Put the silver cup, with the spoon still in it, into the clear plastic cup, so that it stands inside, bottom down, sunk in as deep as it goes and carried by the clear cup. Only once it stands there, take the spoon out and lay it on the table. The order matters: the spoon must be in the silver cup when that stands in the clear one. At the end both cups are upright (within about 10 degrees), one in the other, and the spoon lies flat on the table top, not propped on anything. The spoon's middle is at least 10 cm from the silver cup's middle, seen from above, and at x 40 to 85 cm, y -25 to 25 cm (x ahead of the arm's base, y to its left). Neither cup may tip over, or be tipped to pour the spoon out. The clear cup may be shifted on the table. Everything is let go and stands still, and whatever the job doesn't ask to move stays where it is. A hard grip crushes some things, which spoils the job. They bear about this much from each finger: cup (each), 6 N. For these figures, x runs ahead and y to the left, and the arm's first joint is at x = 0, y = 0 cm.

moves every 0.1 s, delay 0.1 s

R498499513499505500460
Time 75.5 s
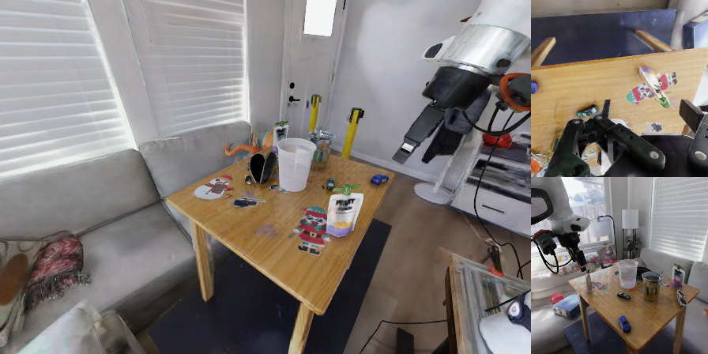C532 R569549346470595502435481426088e689496278

R497498526498510500460
R495497540497515499460
R493494551496518499460
R492493550496517498460
R491493552496518498465
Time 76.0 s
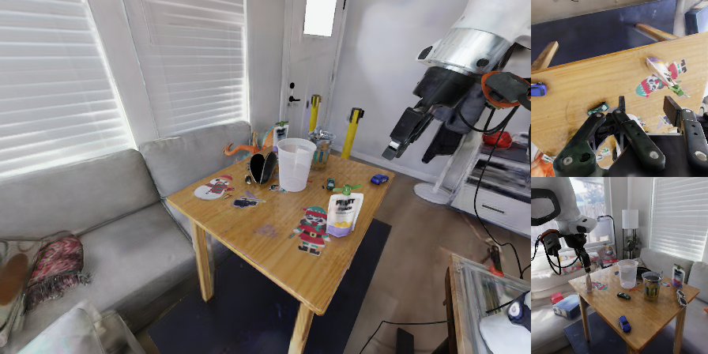C532 R569550354470595502426479436050e684494279

R490492553496518498475
R491492549497517498486
R491493551497518498495
R491493553497519498500
R492494550497517498500
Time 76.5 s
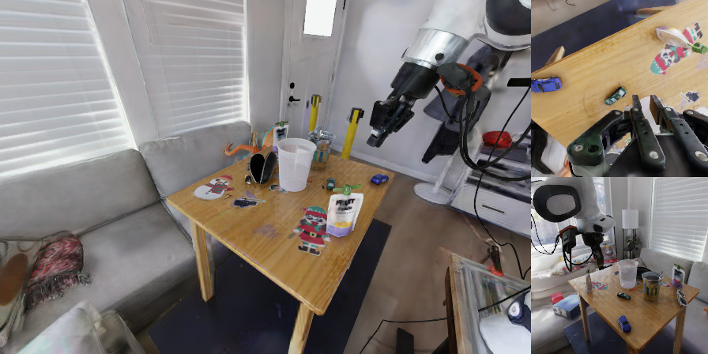C532 R566549370472596503414476454020e673488285

R492495552497518498500
R492496554496518497500
R492496550497517498500
R492497552497518498500
R492498553496518498500
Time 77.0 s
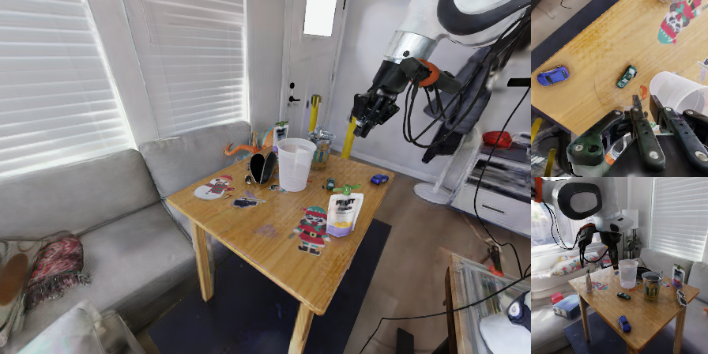C532 R564549386474596504406476474019e663485294

R493498550497517498500
R493499552496518497500
R492500553496518497500
R493499549496517497500
R494500547496516497500
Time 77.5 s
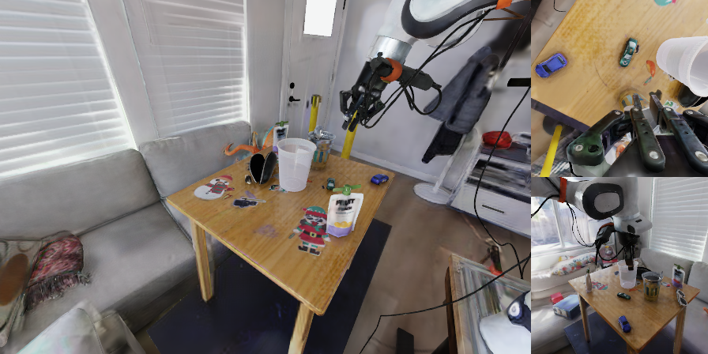C532 R562550403475597505403476496019e653484304

R495499543496515497500
R496499538496514497500
R497498533497512497500
R499497525497509498500
R500496521497508498500
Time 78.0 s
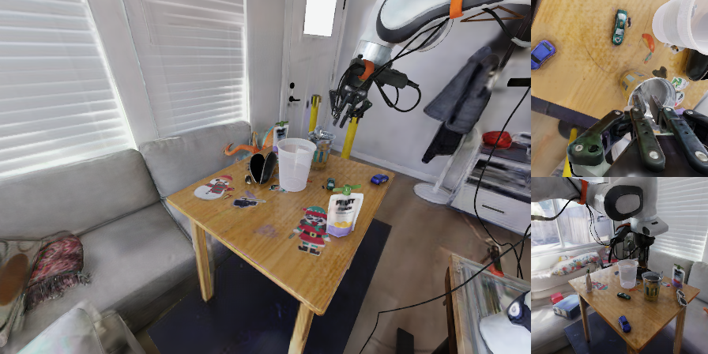C532 R559552416477597506404476513019e645485314

R501496517497507498500
R501495515498506498500
R501496513498505498500
R501496513498505498500
R501496513498505498500
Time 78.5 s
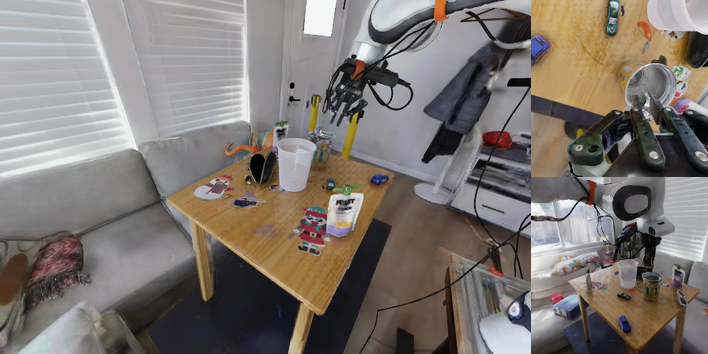C532 R558552421478597506405477520019e642486318

R502496512498504498500
R502496509498503498500
R503496506498502498500
R503496504498502498500
R503496502
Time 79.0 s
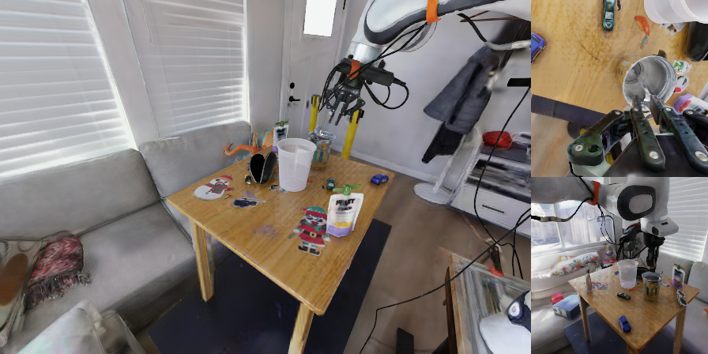C532 R558552424478597506405478523019e640487320

R503496502
R503496502
R503496502
R502497502
R501499502
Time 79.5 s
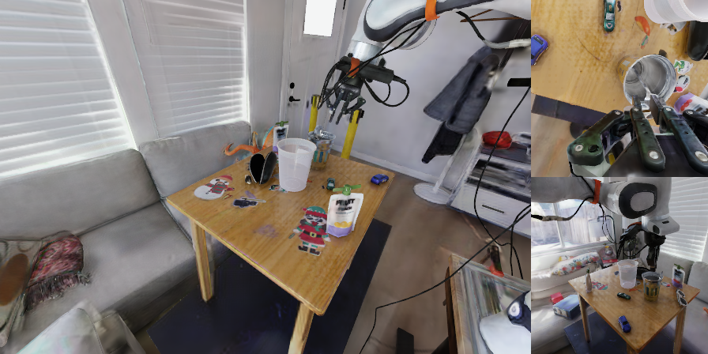C532 R559551424479598505405479525019e640487321

hold
hold
hold
hold
hold
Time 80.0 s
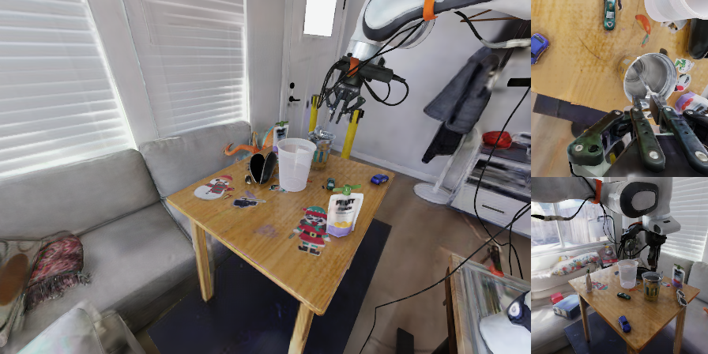C532 R559551425480598505405480525019e639487321

hold
R504509495
R507518491
R510529489
R510534488
R509527489
R506523491502499502500
R504518492503499502500
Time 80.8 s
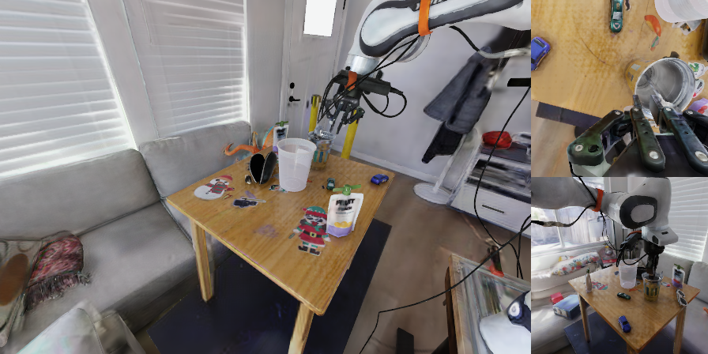C532 R560560423482598503405482526019e639487321

R502516494503499502500
R501513494503498502500
R500511494502498502500
R499511494502498502500
R498511494502498502500
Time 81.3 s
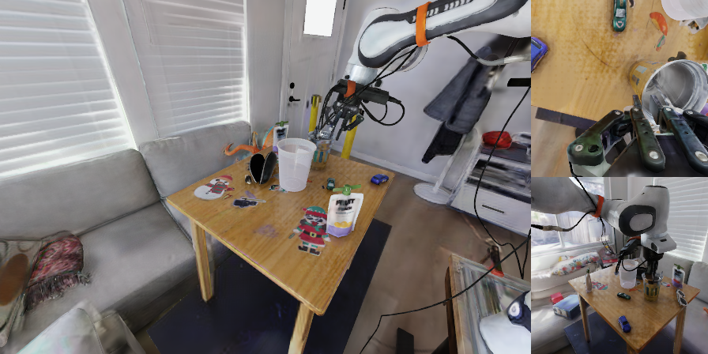C532 R561565423482598503405482527019e639487321

R497512495503498502500
R496512495503498502500
R496510495502498502500
R497508495502498502500
R497505496502498502500
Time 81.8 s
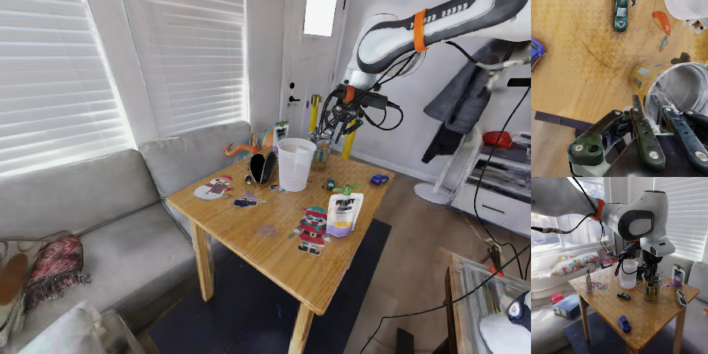C532 R561568423482598504405482527019e639487321

R497504497502498502500
R497504497502498502500
R497504497502498502500
R498503496502498502500
R499501495
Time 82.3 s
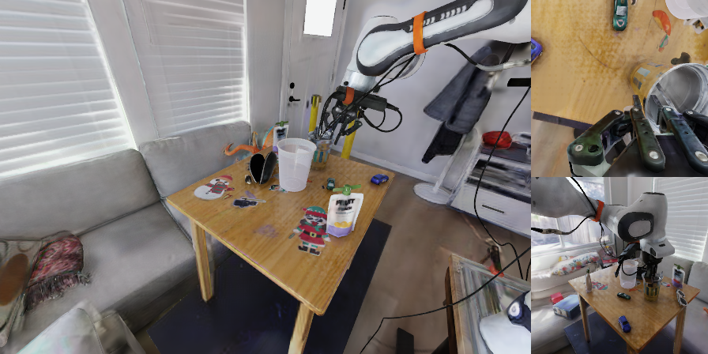C532 R560569423481598505405481526019e639487321

R500499495
R501497496
R501496497
R500497498
hold
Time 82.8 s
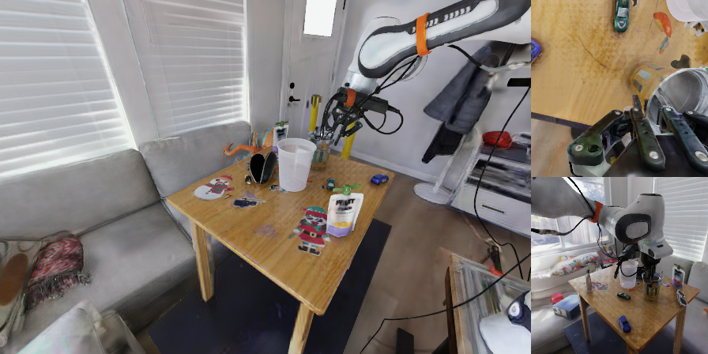C532 R560569422480598506405480524019e640487320

hold
R499502501
R499502501
R499501502
R499501502
R499501502
R499501502
R500501502
R499501502500500500488
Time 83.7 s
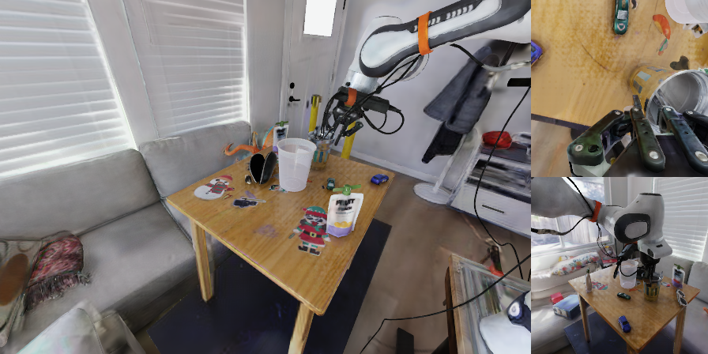C532 R560569421480598505405479525019e641486319

R499501502500500500488
R500501502500500500491
R500500502
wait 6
R500499501500500503500
R499499501501500506500
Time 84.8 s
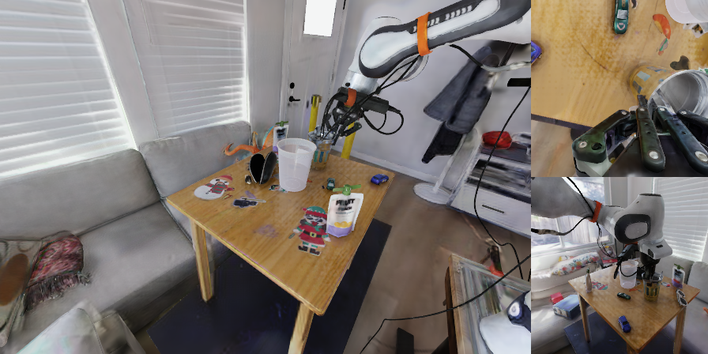C532 R560570422480598505405479525007e641486319

R500500501502500508500
R502501499502500509500
R503501496503500509500
R504499493503500509500
R505496491503500510500
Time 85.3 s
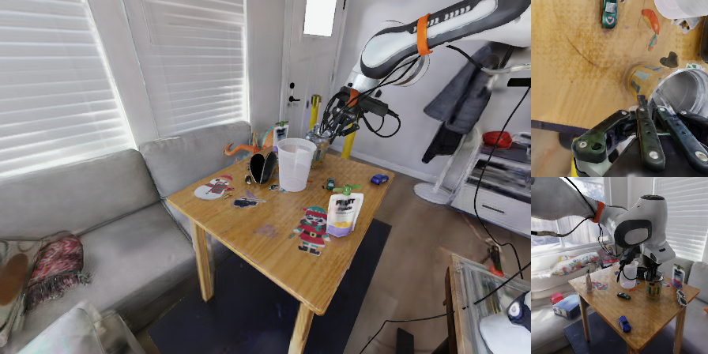C532 R558570425470595507408469524007e641486319

R505495489503500512500
R506494489503500512500
R507494489503500511500
R507491488503500507500
R506489488502500504500
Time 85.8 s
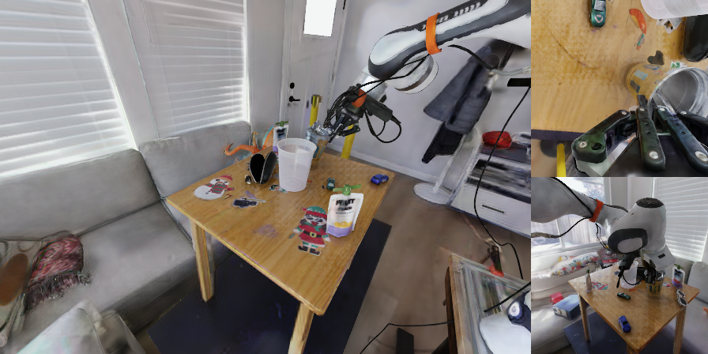C532 R557568425457590510413456523007e644485317

R506481488500500498500
R505474489499500493500
R505460488497503491500
R503447488497507491500
R502434488496510492500
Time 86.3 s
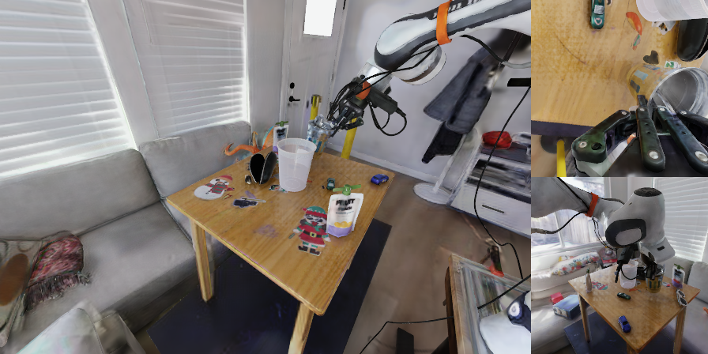C532 R558560424459590511412457523007e646485314

R503427488496512491500
R504423488496514491500
R503422489497515490500
R494435481497518491500
R484449473497520492500
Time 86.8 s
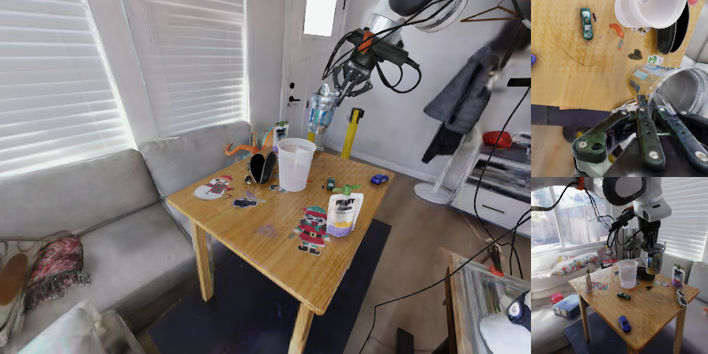C532 R557534421467594513413465535007e646485313

R476472466497520494500
R472490463498520495500
R472500462499519495500
R483503472499515496500
R485504472500515497500
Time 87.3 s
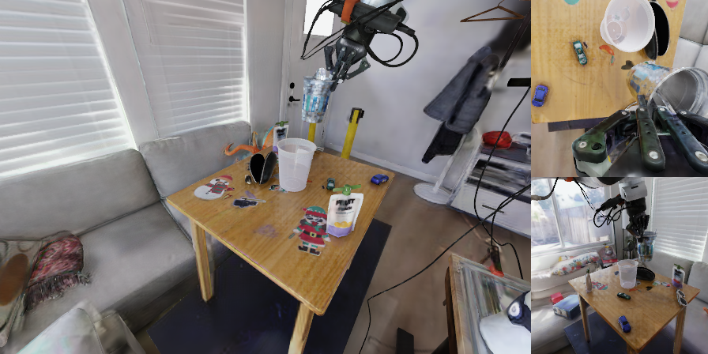C532 R546524409473595516421469553007e644485311

R485505470500516497500
R481505465501517497500
R486505470501514497500
R486505470501513498500
R488504473501513498500
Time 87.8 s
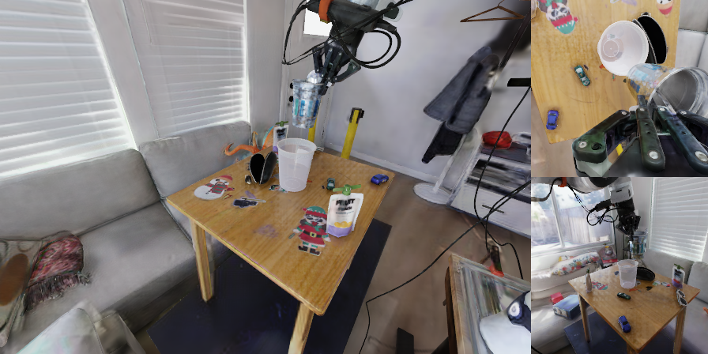C532 R537525398477596518430471565007e643485310

R489504475502513498500
R490504476502512498500
R492504479502511498500
R497504486502509498500
R499504489502508498500
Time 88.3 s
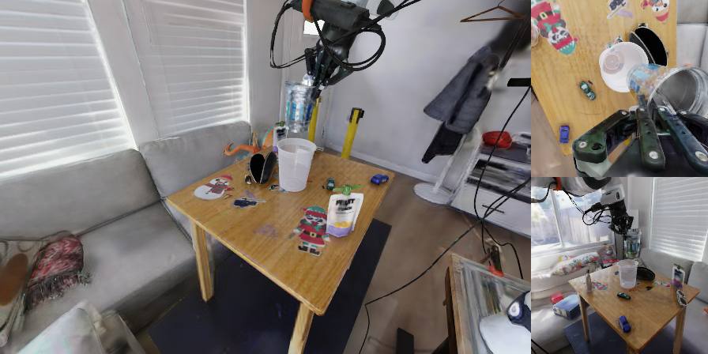C532 R531525390479596521438471572007e642485308

R500504491501507498500
R499503490501507498500
R498503490502506498500
R498503490502506497500
R498502489502506497500
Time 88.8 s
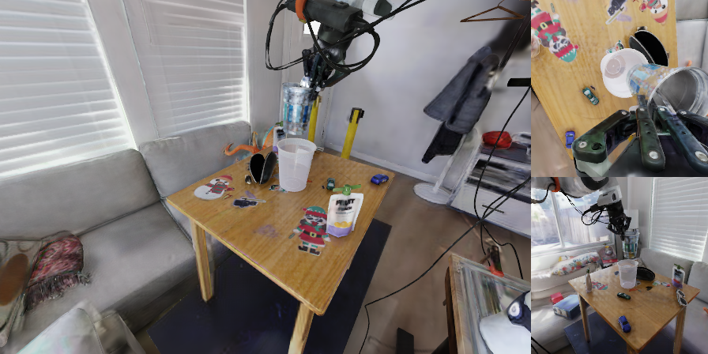C532 R529526387480596521441471575007e641485308

R499502491502506497500
R501501494501505498500
R503501496501504498500
R504500497501504498500
R504500498501504498500
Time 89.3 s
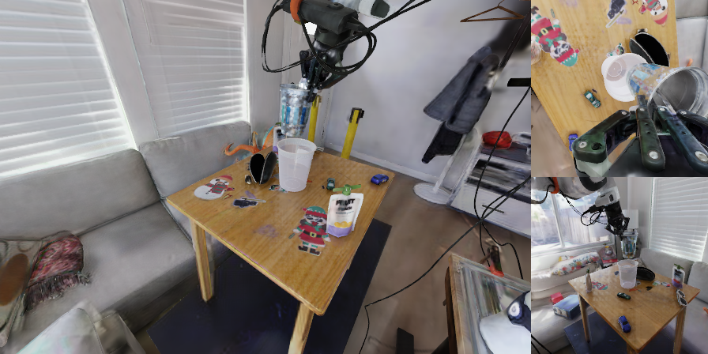C532 R527526385480596522443471577007e641485308

R504500498501503498500
R504500497501502498500
R503500497
R502499498
R502499499
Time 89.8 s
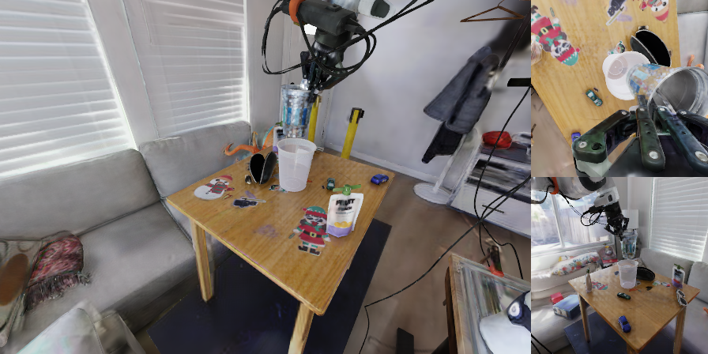C532 R528527385483596523444471578007e641485308

R502498500
R501498500
R501498500
R501498500
hold
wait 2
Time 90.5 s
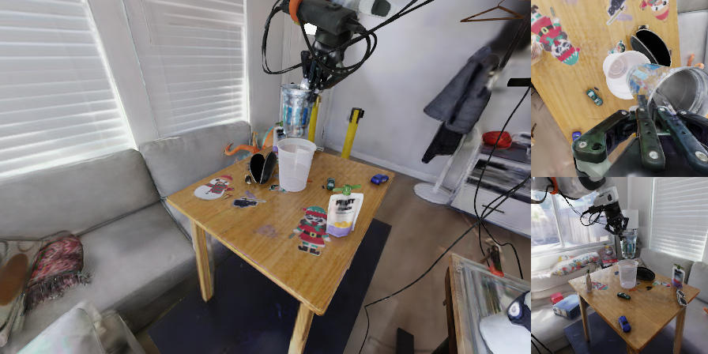C532 R528526384483596523445471578007e641485308

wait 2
R500514500
R500528500
R500542500
R499552500
R499553500
R500549499500501500500
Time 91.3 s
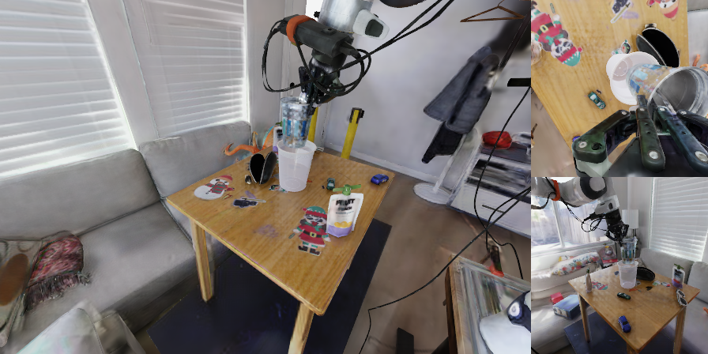C532 R528536384484596522444473578007e641485308

R502543499499501500500
R501535500498501500500
R499524501
R498521502499501501500
R497519502499501501500
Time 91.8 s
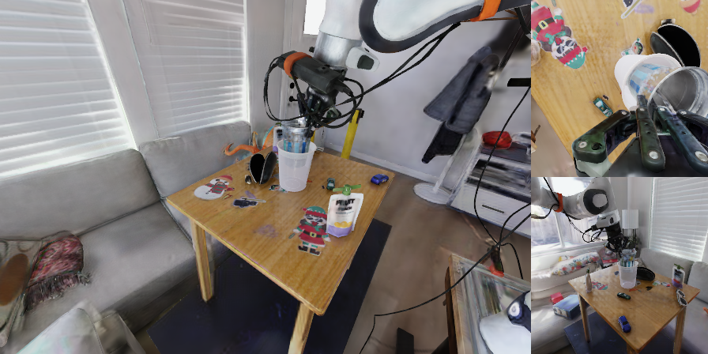C532 R529549383487597520443476579007e641485308

R496520503498501501500
R496519503
R495515503
R495514503
R496514503
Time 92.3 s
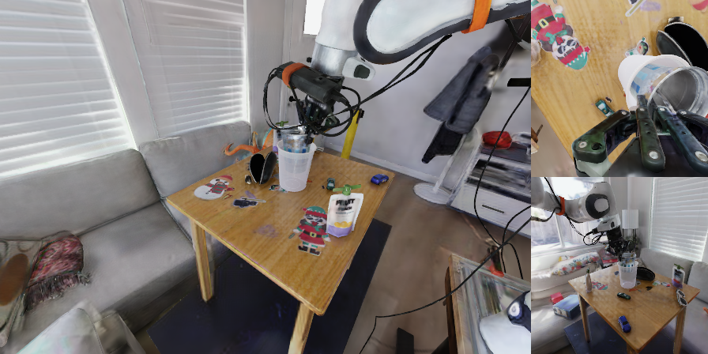C532 R529554383489598519443478579007e640485309

R496515503
R496516503
R496513503
R496510503
R497508503
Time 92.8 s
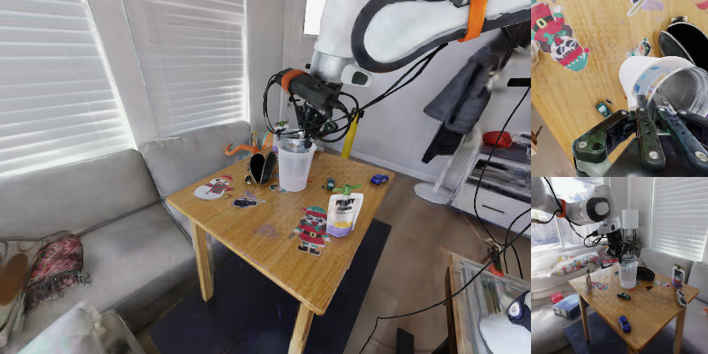C532 R529556383489598518443479579007e639485309

R497506503
R498506502
R498504500
R498502499
R499500499
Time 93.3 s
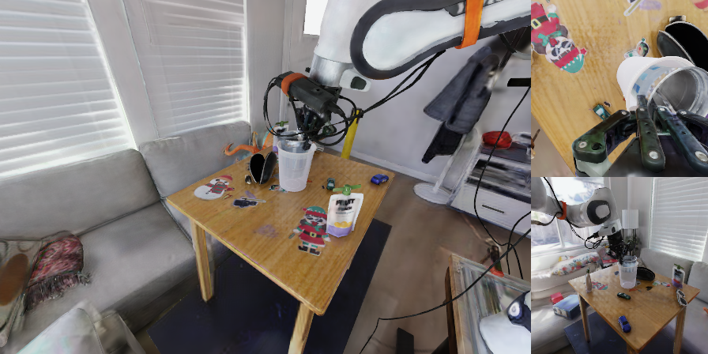C532 R529558384487597519444477579007e639485309

hold
hold
hold
hold
R500499500500499500506
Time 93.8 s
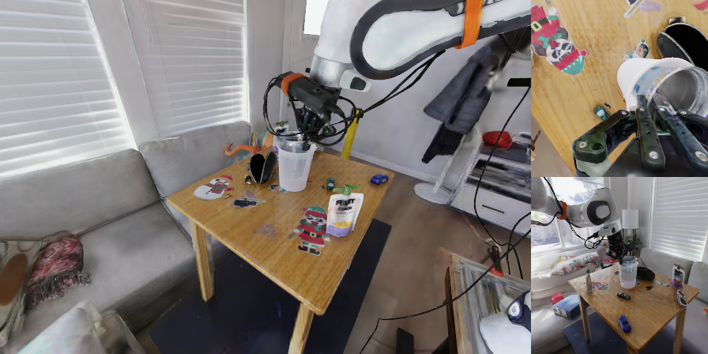C532 R528558384487597518444477580007e639485309

R500499500500499500506
R500499500500499499505
hold
hold
hold
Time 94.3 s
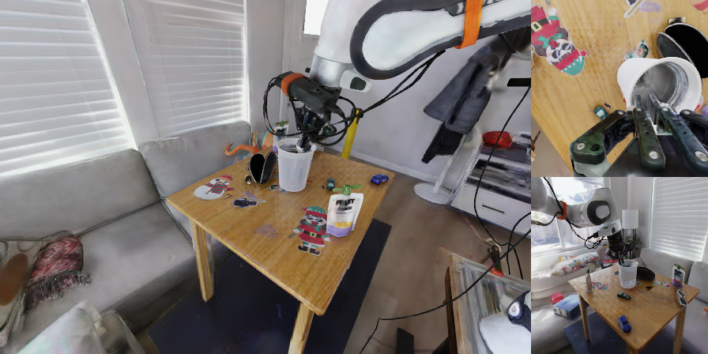C532 R528558384487597518444477580014e639485309

hold
hold
hold
hold
R502488497
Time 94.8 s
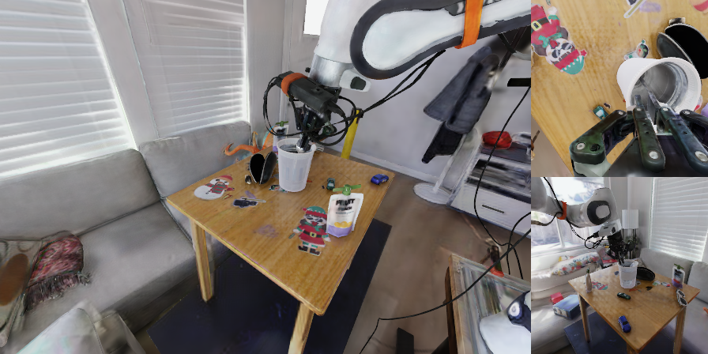C532 R528558384487597519443477579014e639485309

R504478495499499497500
R503471503499495492500
R502469511499492487500
R498477521499490485500
R493488527499491485500
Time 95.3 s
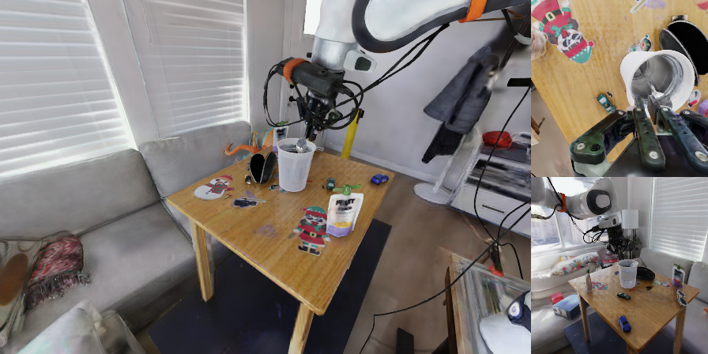C532 R531550384493598517438483577014e638486310

R489497528499492487500
R489502525500494488500
R490502518500496492500
R491500514501496493500
R493497511501496494500
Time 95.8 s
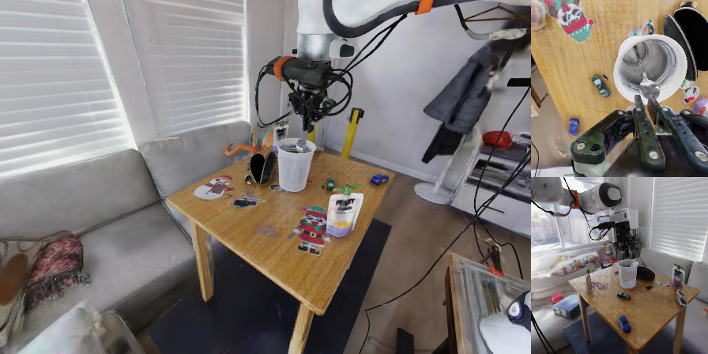C532 R530548392506599514430494571014e628489319

R494496511501496494500
R494497511501497494500
R494498512501497494500
R494499511501497494500
R494500509501498496500
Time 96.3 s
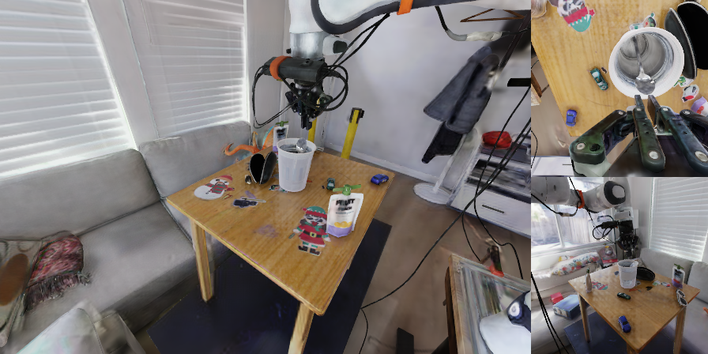C532 R530547395511598514427499568014e624492323

R494500506502499497500
R495500504502499498500
R496499502
R497499501
R497500501
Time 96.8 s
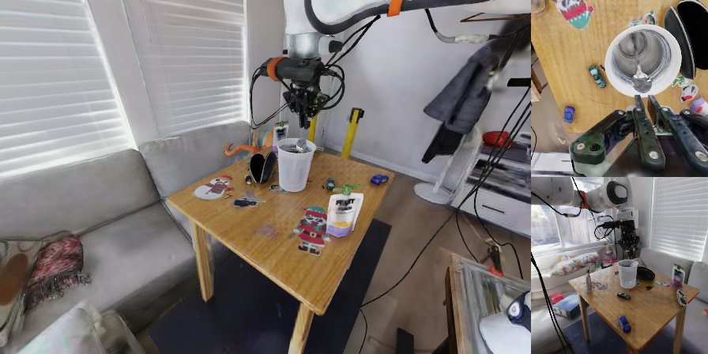C532 R529547397513598514426500567014e621493325

R497500501
R498501501
hold
hold
hold
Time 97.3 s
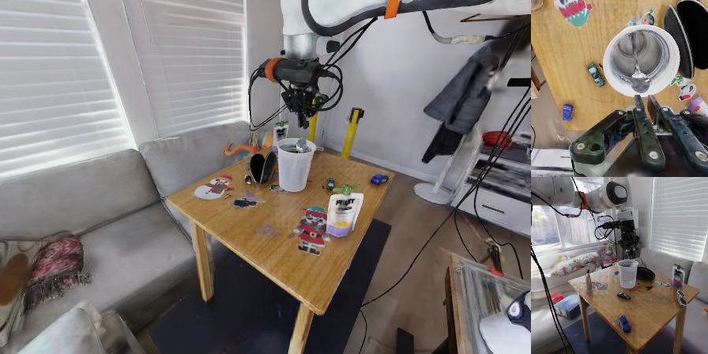C532 R528547397514598516425500566014e620494325

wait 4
R497511496500498499506
R494521493499495499506
R490535490499491498500
R488543489499488498500
R490536492499489499500
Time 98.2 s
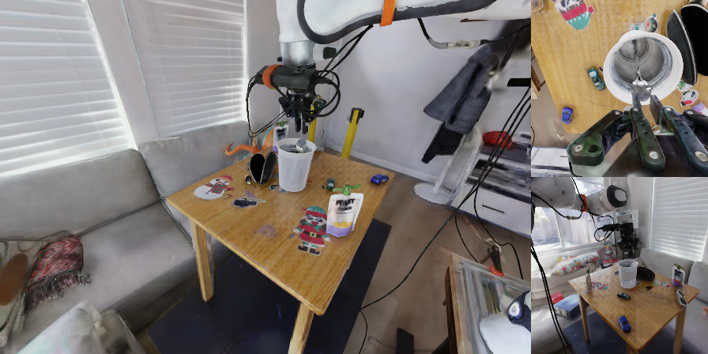C532 R527552395515598515423502564020e619494325

R495533495500492500500
R499529498500494501500
R501525499501495501500
R502523500501496501500
R503520501501497501500
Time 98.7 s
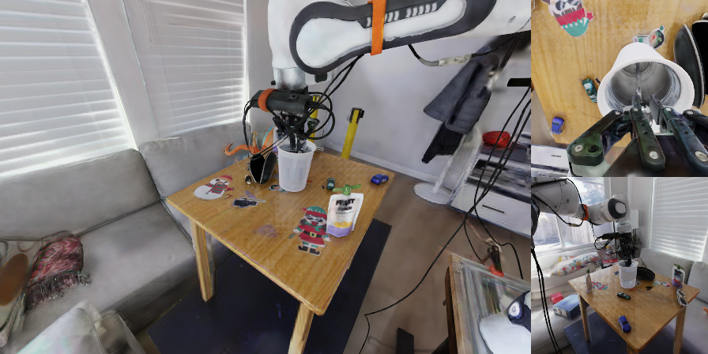C532 R524563393516598514420505559020e618495326

R503517501501497502500
R503515501501498502500
R504512502
R505511502
R505511503
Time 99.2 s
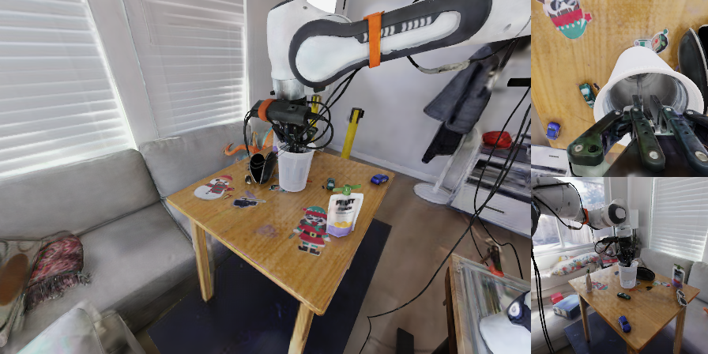C532 R524568393516598514419505558020e618495326

R505512503
R505510503
R505508503
R505505503
R504504502
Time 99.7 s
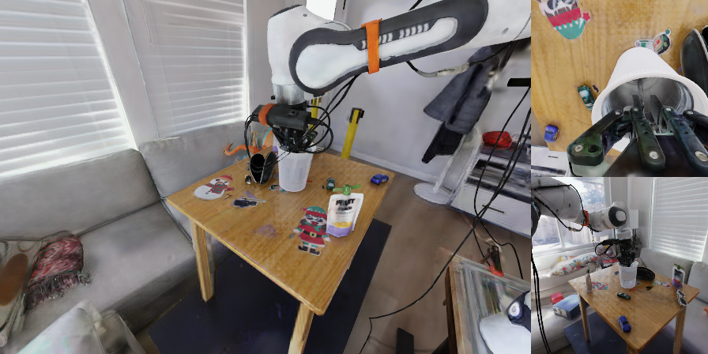C532 R524570393516598514419505558020e618495326

R504503502
R504503502
R505502501
R506500500
R505498499
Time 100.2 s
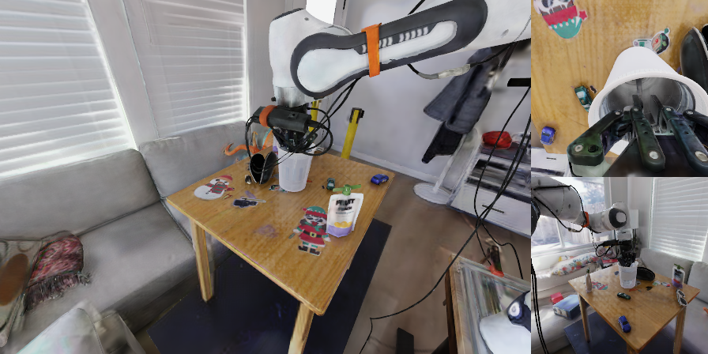C532 R524572394515598515419503558020e619495325

R503498499
R501499499
hold
hold
R498501501
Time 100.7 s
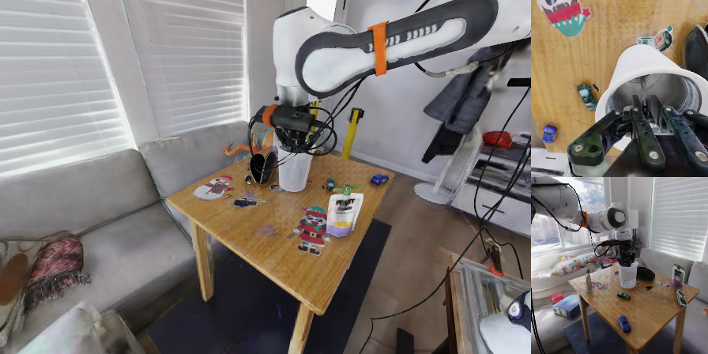C532 R526571393514598516419503558020e620494324

R498501501
R498501501
R498500501
R498501501
R498500500
R498500500
R498500500499500500480
R498500500499500500480
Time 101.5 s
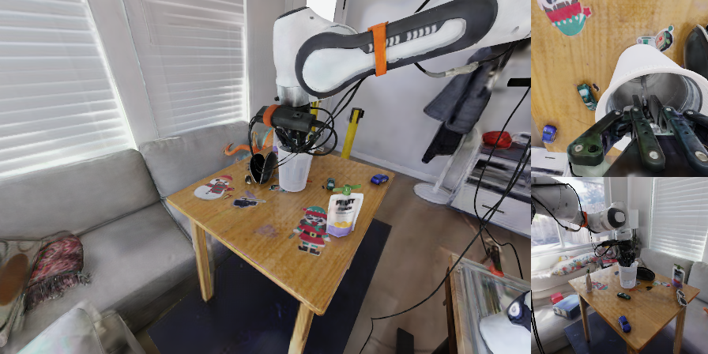C532 R526571394514598516418503558018e620494324

R498500500499500500483
R498500500500500500491
R498500500500500500491
R498500500500500500491
R498500500
R498500500
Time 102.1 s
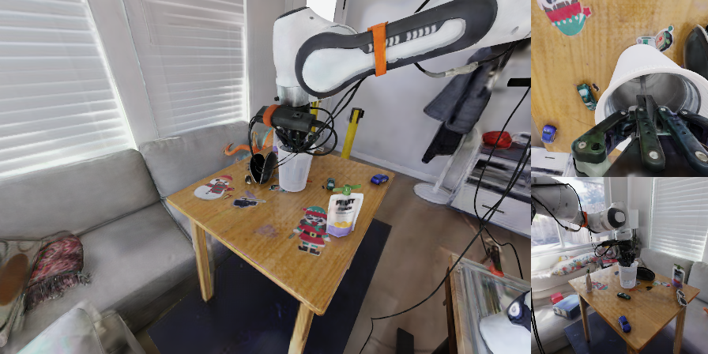C532 R526571394514598516418503557009e620494324

hold
hold
R500486500
R501472501
R504449502
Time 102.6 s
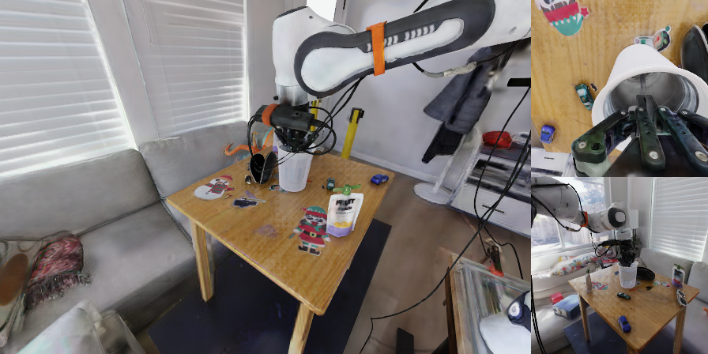C532 R525570394514598516418502557009e620494325

R505432503
R506422503
R506418502
R515429496496501502491
R522441491493502505491
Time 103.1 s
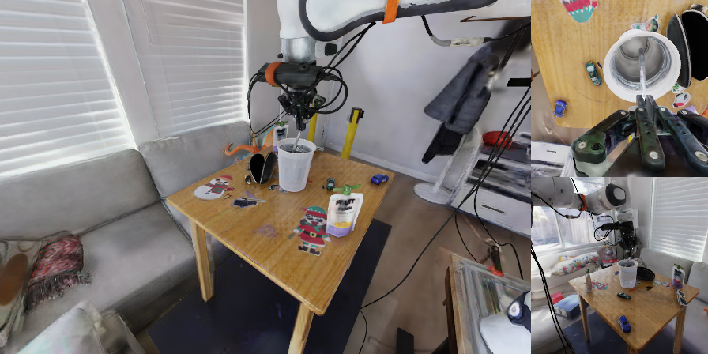C532 R527545396513598517418502557009e621494324

R532465485490503507491
R542481481488504509491
R550492476487505510491
R545498478491504507491
R546502476492504508491
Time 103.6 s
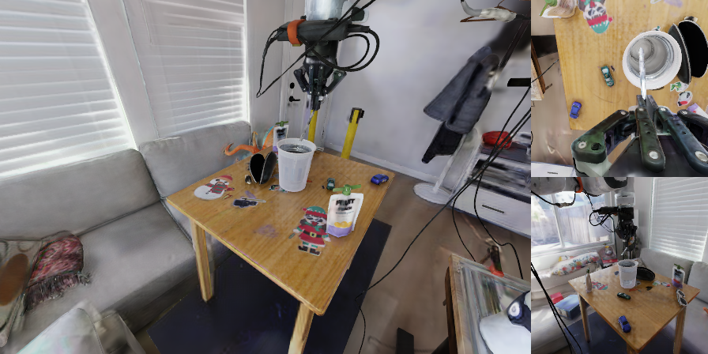C532 R536533392504600503420501560009e627490322

R547504473492504509491
R551505470490505511491
R544505476492504509491
R545505476492504509491
R546506473492505510491
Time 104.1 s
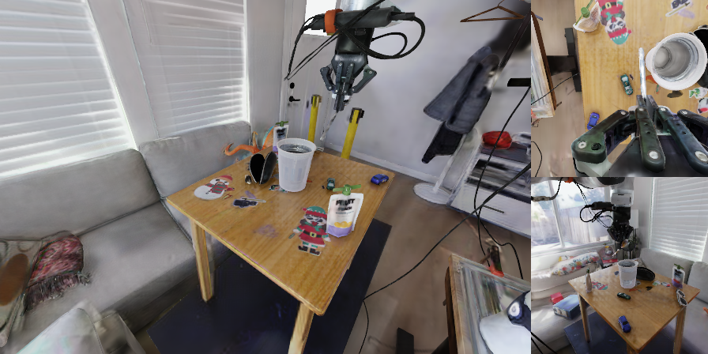C532 R549532386494599491422501563009e640486313

R549506471490505512491
R541506476493505510491
R542511476492505511491
R541516474490506512491
R537519475490506511491
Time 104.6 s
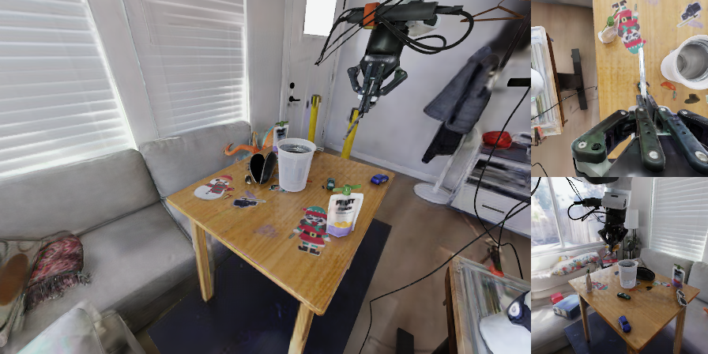C532 R562532379482596480425500566009e651484304

R530531480491506511491
R520541485492506510491
R513549487492505509491
R509554489492505509491
R507556491492505509491
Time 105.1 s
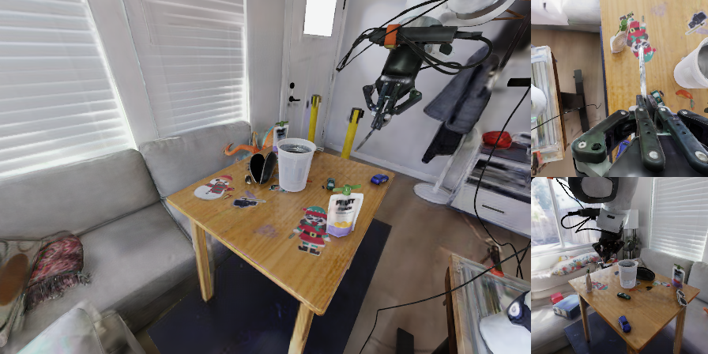C532 R569542375470590469428500569009e658484298

R507554491493506509491
R507553492493506508491
R507552492493506508491
R506551493492505508491
R505552494492505508491
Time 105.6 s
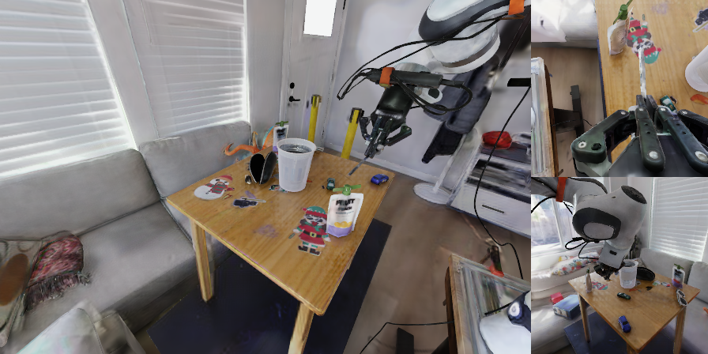C532 R569561374460583462430499572009e659484299

R505553496492505508491
R504551496492505507491
R504539496494504505491
R504534496496504504491
R503528496497503503491
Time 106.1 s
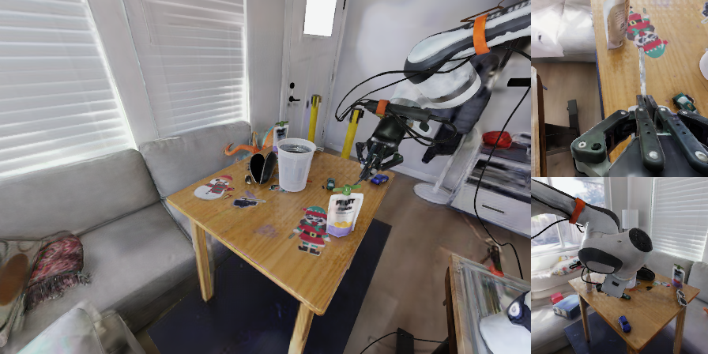C532 R570577374452576456433500574009e656484304

R503525496497503503491
R504523495497503502491
R504518496498503501491
R504516496499503501491
R504514496
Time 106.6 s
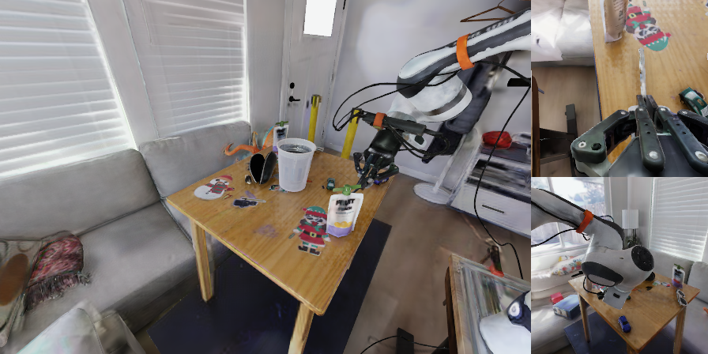C532 R569585374449573455434500575009e654484307

R504514495
R505514495
R505515495
R505514495
R504512495
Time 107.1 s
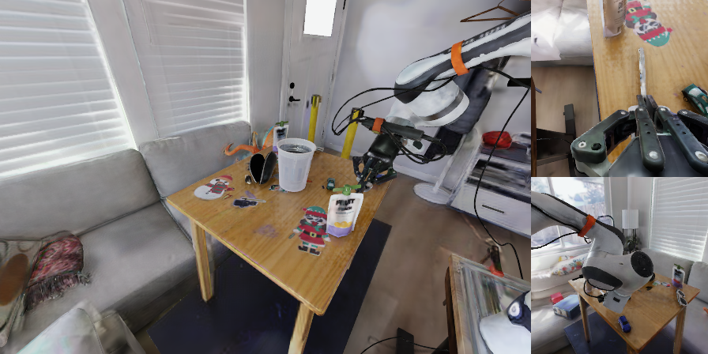C532 R569588374448573455434499575009e653484309

R504509495
R504506495
R504505495
R504505495
R504504495
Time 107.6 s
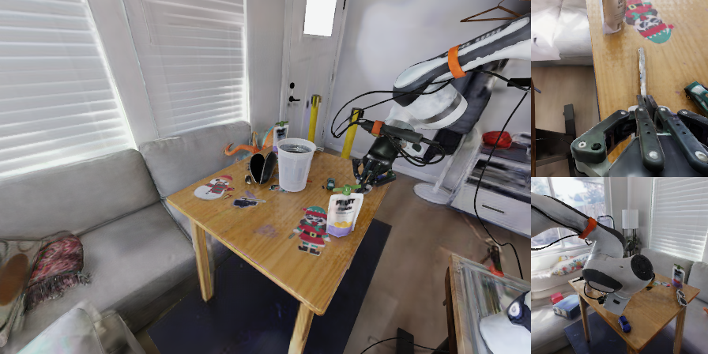C532 R570590374448573455434500575009e652484309

R503502495
R502499496
R501497498
R501496498
R500497499
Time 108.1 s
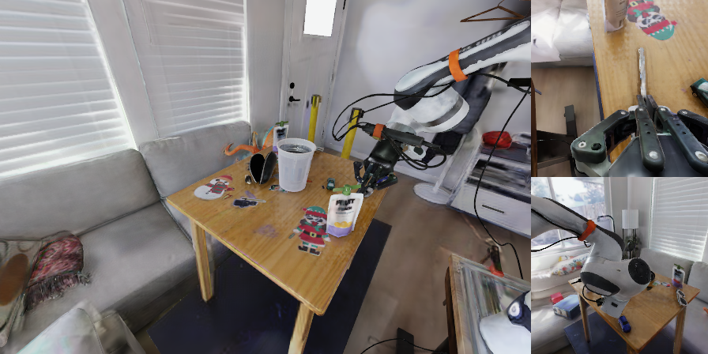C532 R570591373448573455435500576009e653484309

hold
hold
hold
hold
hold
R500501501499500499536
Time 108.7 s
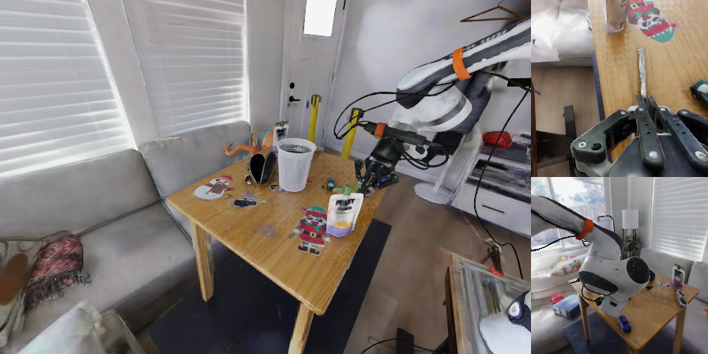C532 R571590372447573456435499576009e654484308

R500501501499500499536
R500501501499500499535
R500501501499500499525
R500501501499500499515
R500501501499500499506
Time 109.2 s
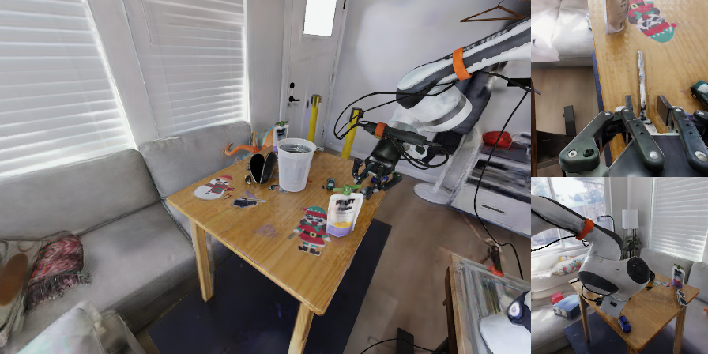C532 R571590372447573456435499576042e654484308

hold
hold
hold
hold
hold
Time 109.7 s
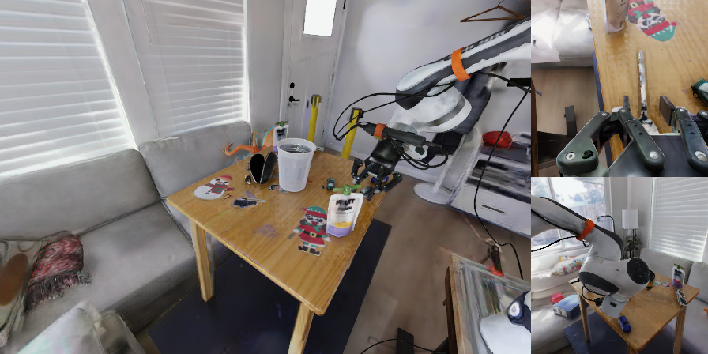C532 R571591372447573455436500577044e653484308

R499498501
hold
R503488502
R507478504
R509462506
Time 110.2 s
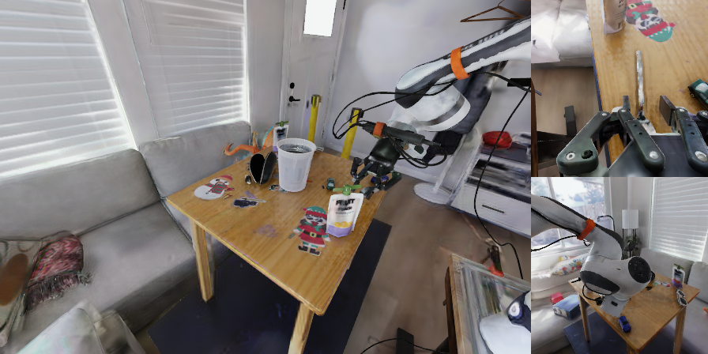C532 R570590373448572455436501577044e654484308

R510450505
R510447503
R509450500
R508466498
R507481497
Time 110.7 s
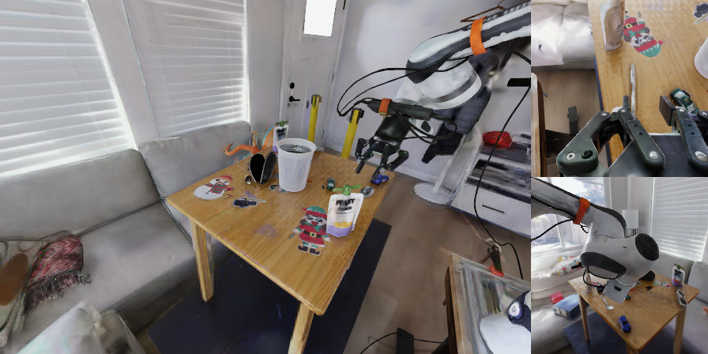C532 R572574376448572455435501576044e656484305

R507493496
R506499497
R506499497
R505499497
R503499497
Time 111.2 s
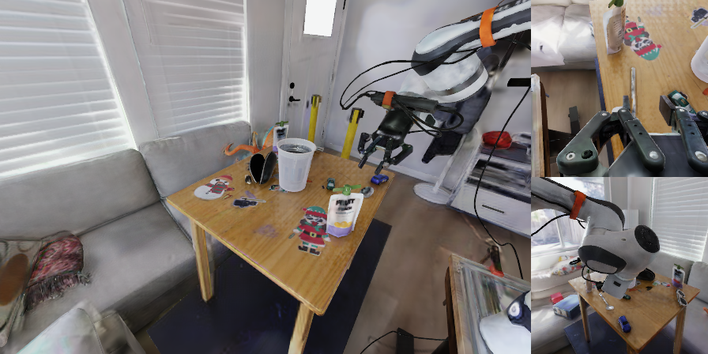C532 R573571376448572455435501576044e658484304

R502499497
R501500497
R500501497
R500501497
R499501498
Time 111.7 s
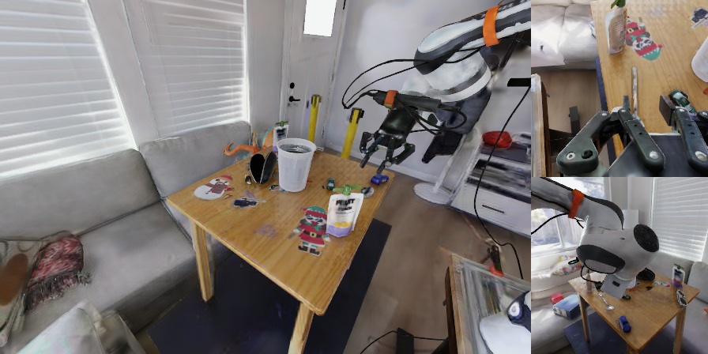C532 R573571375448572455435501576044e658484303

hold
hold
R500501502
R500501502
R499501502
R499501502
R499501502
R499501502
R499501502
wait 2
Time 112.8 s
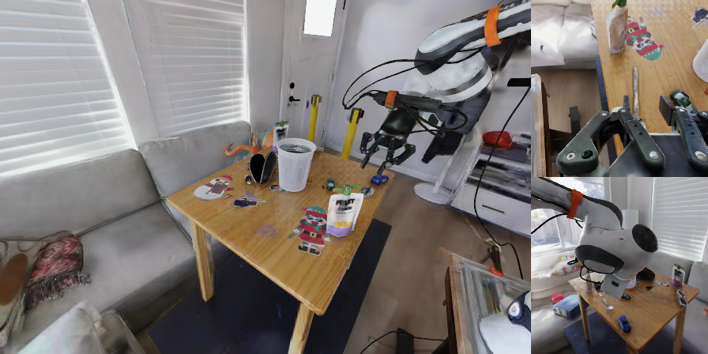C532 R574571375448573455435501576044e659484302

hold
hold
hold
hold
hold
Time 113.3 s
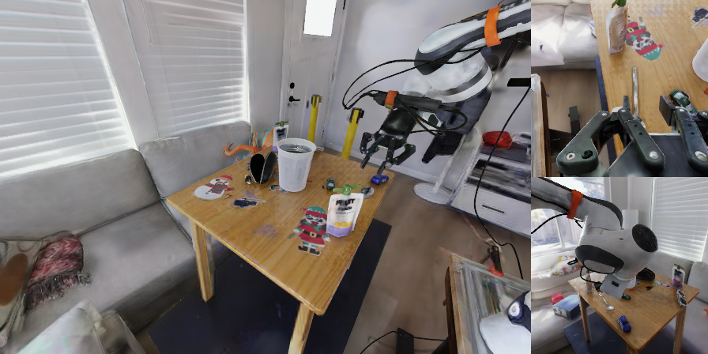C532 R574571375448573455436501576044e659484302

hold
hold
hold
hold
hold
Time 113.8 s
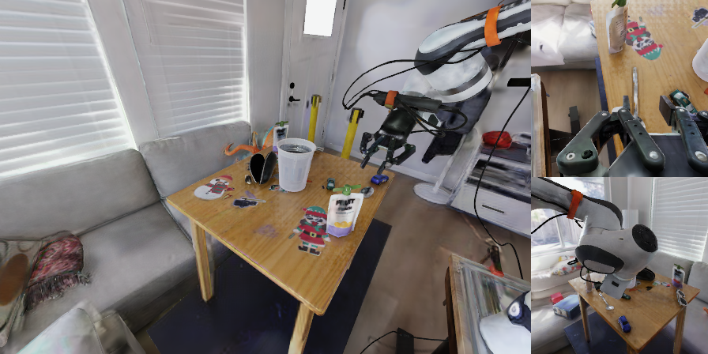C532 R574571375448573455436501576044e658484302

hold
hold
hold
hold
hold
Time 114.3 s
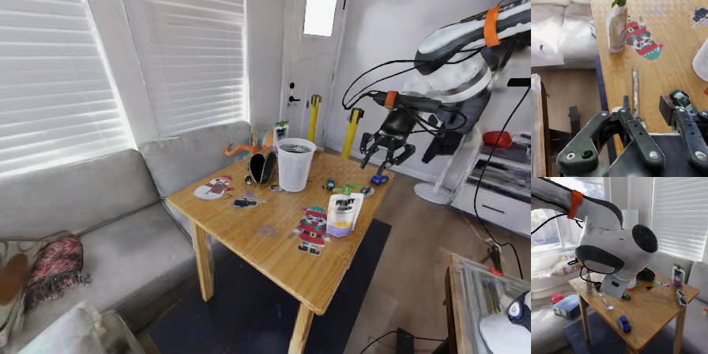C532 R574571375448573455436501576044e658484302

done
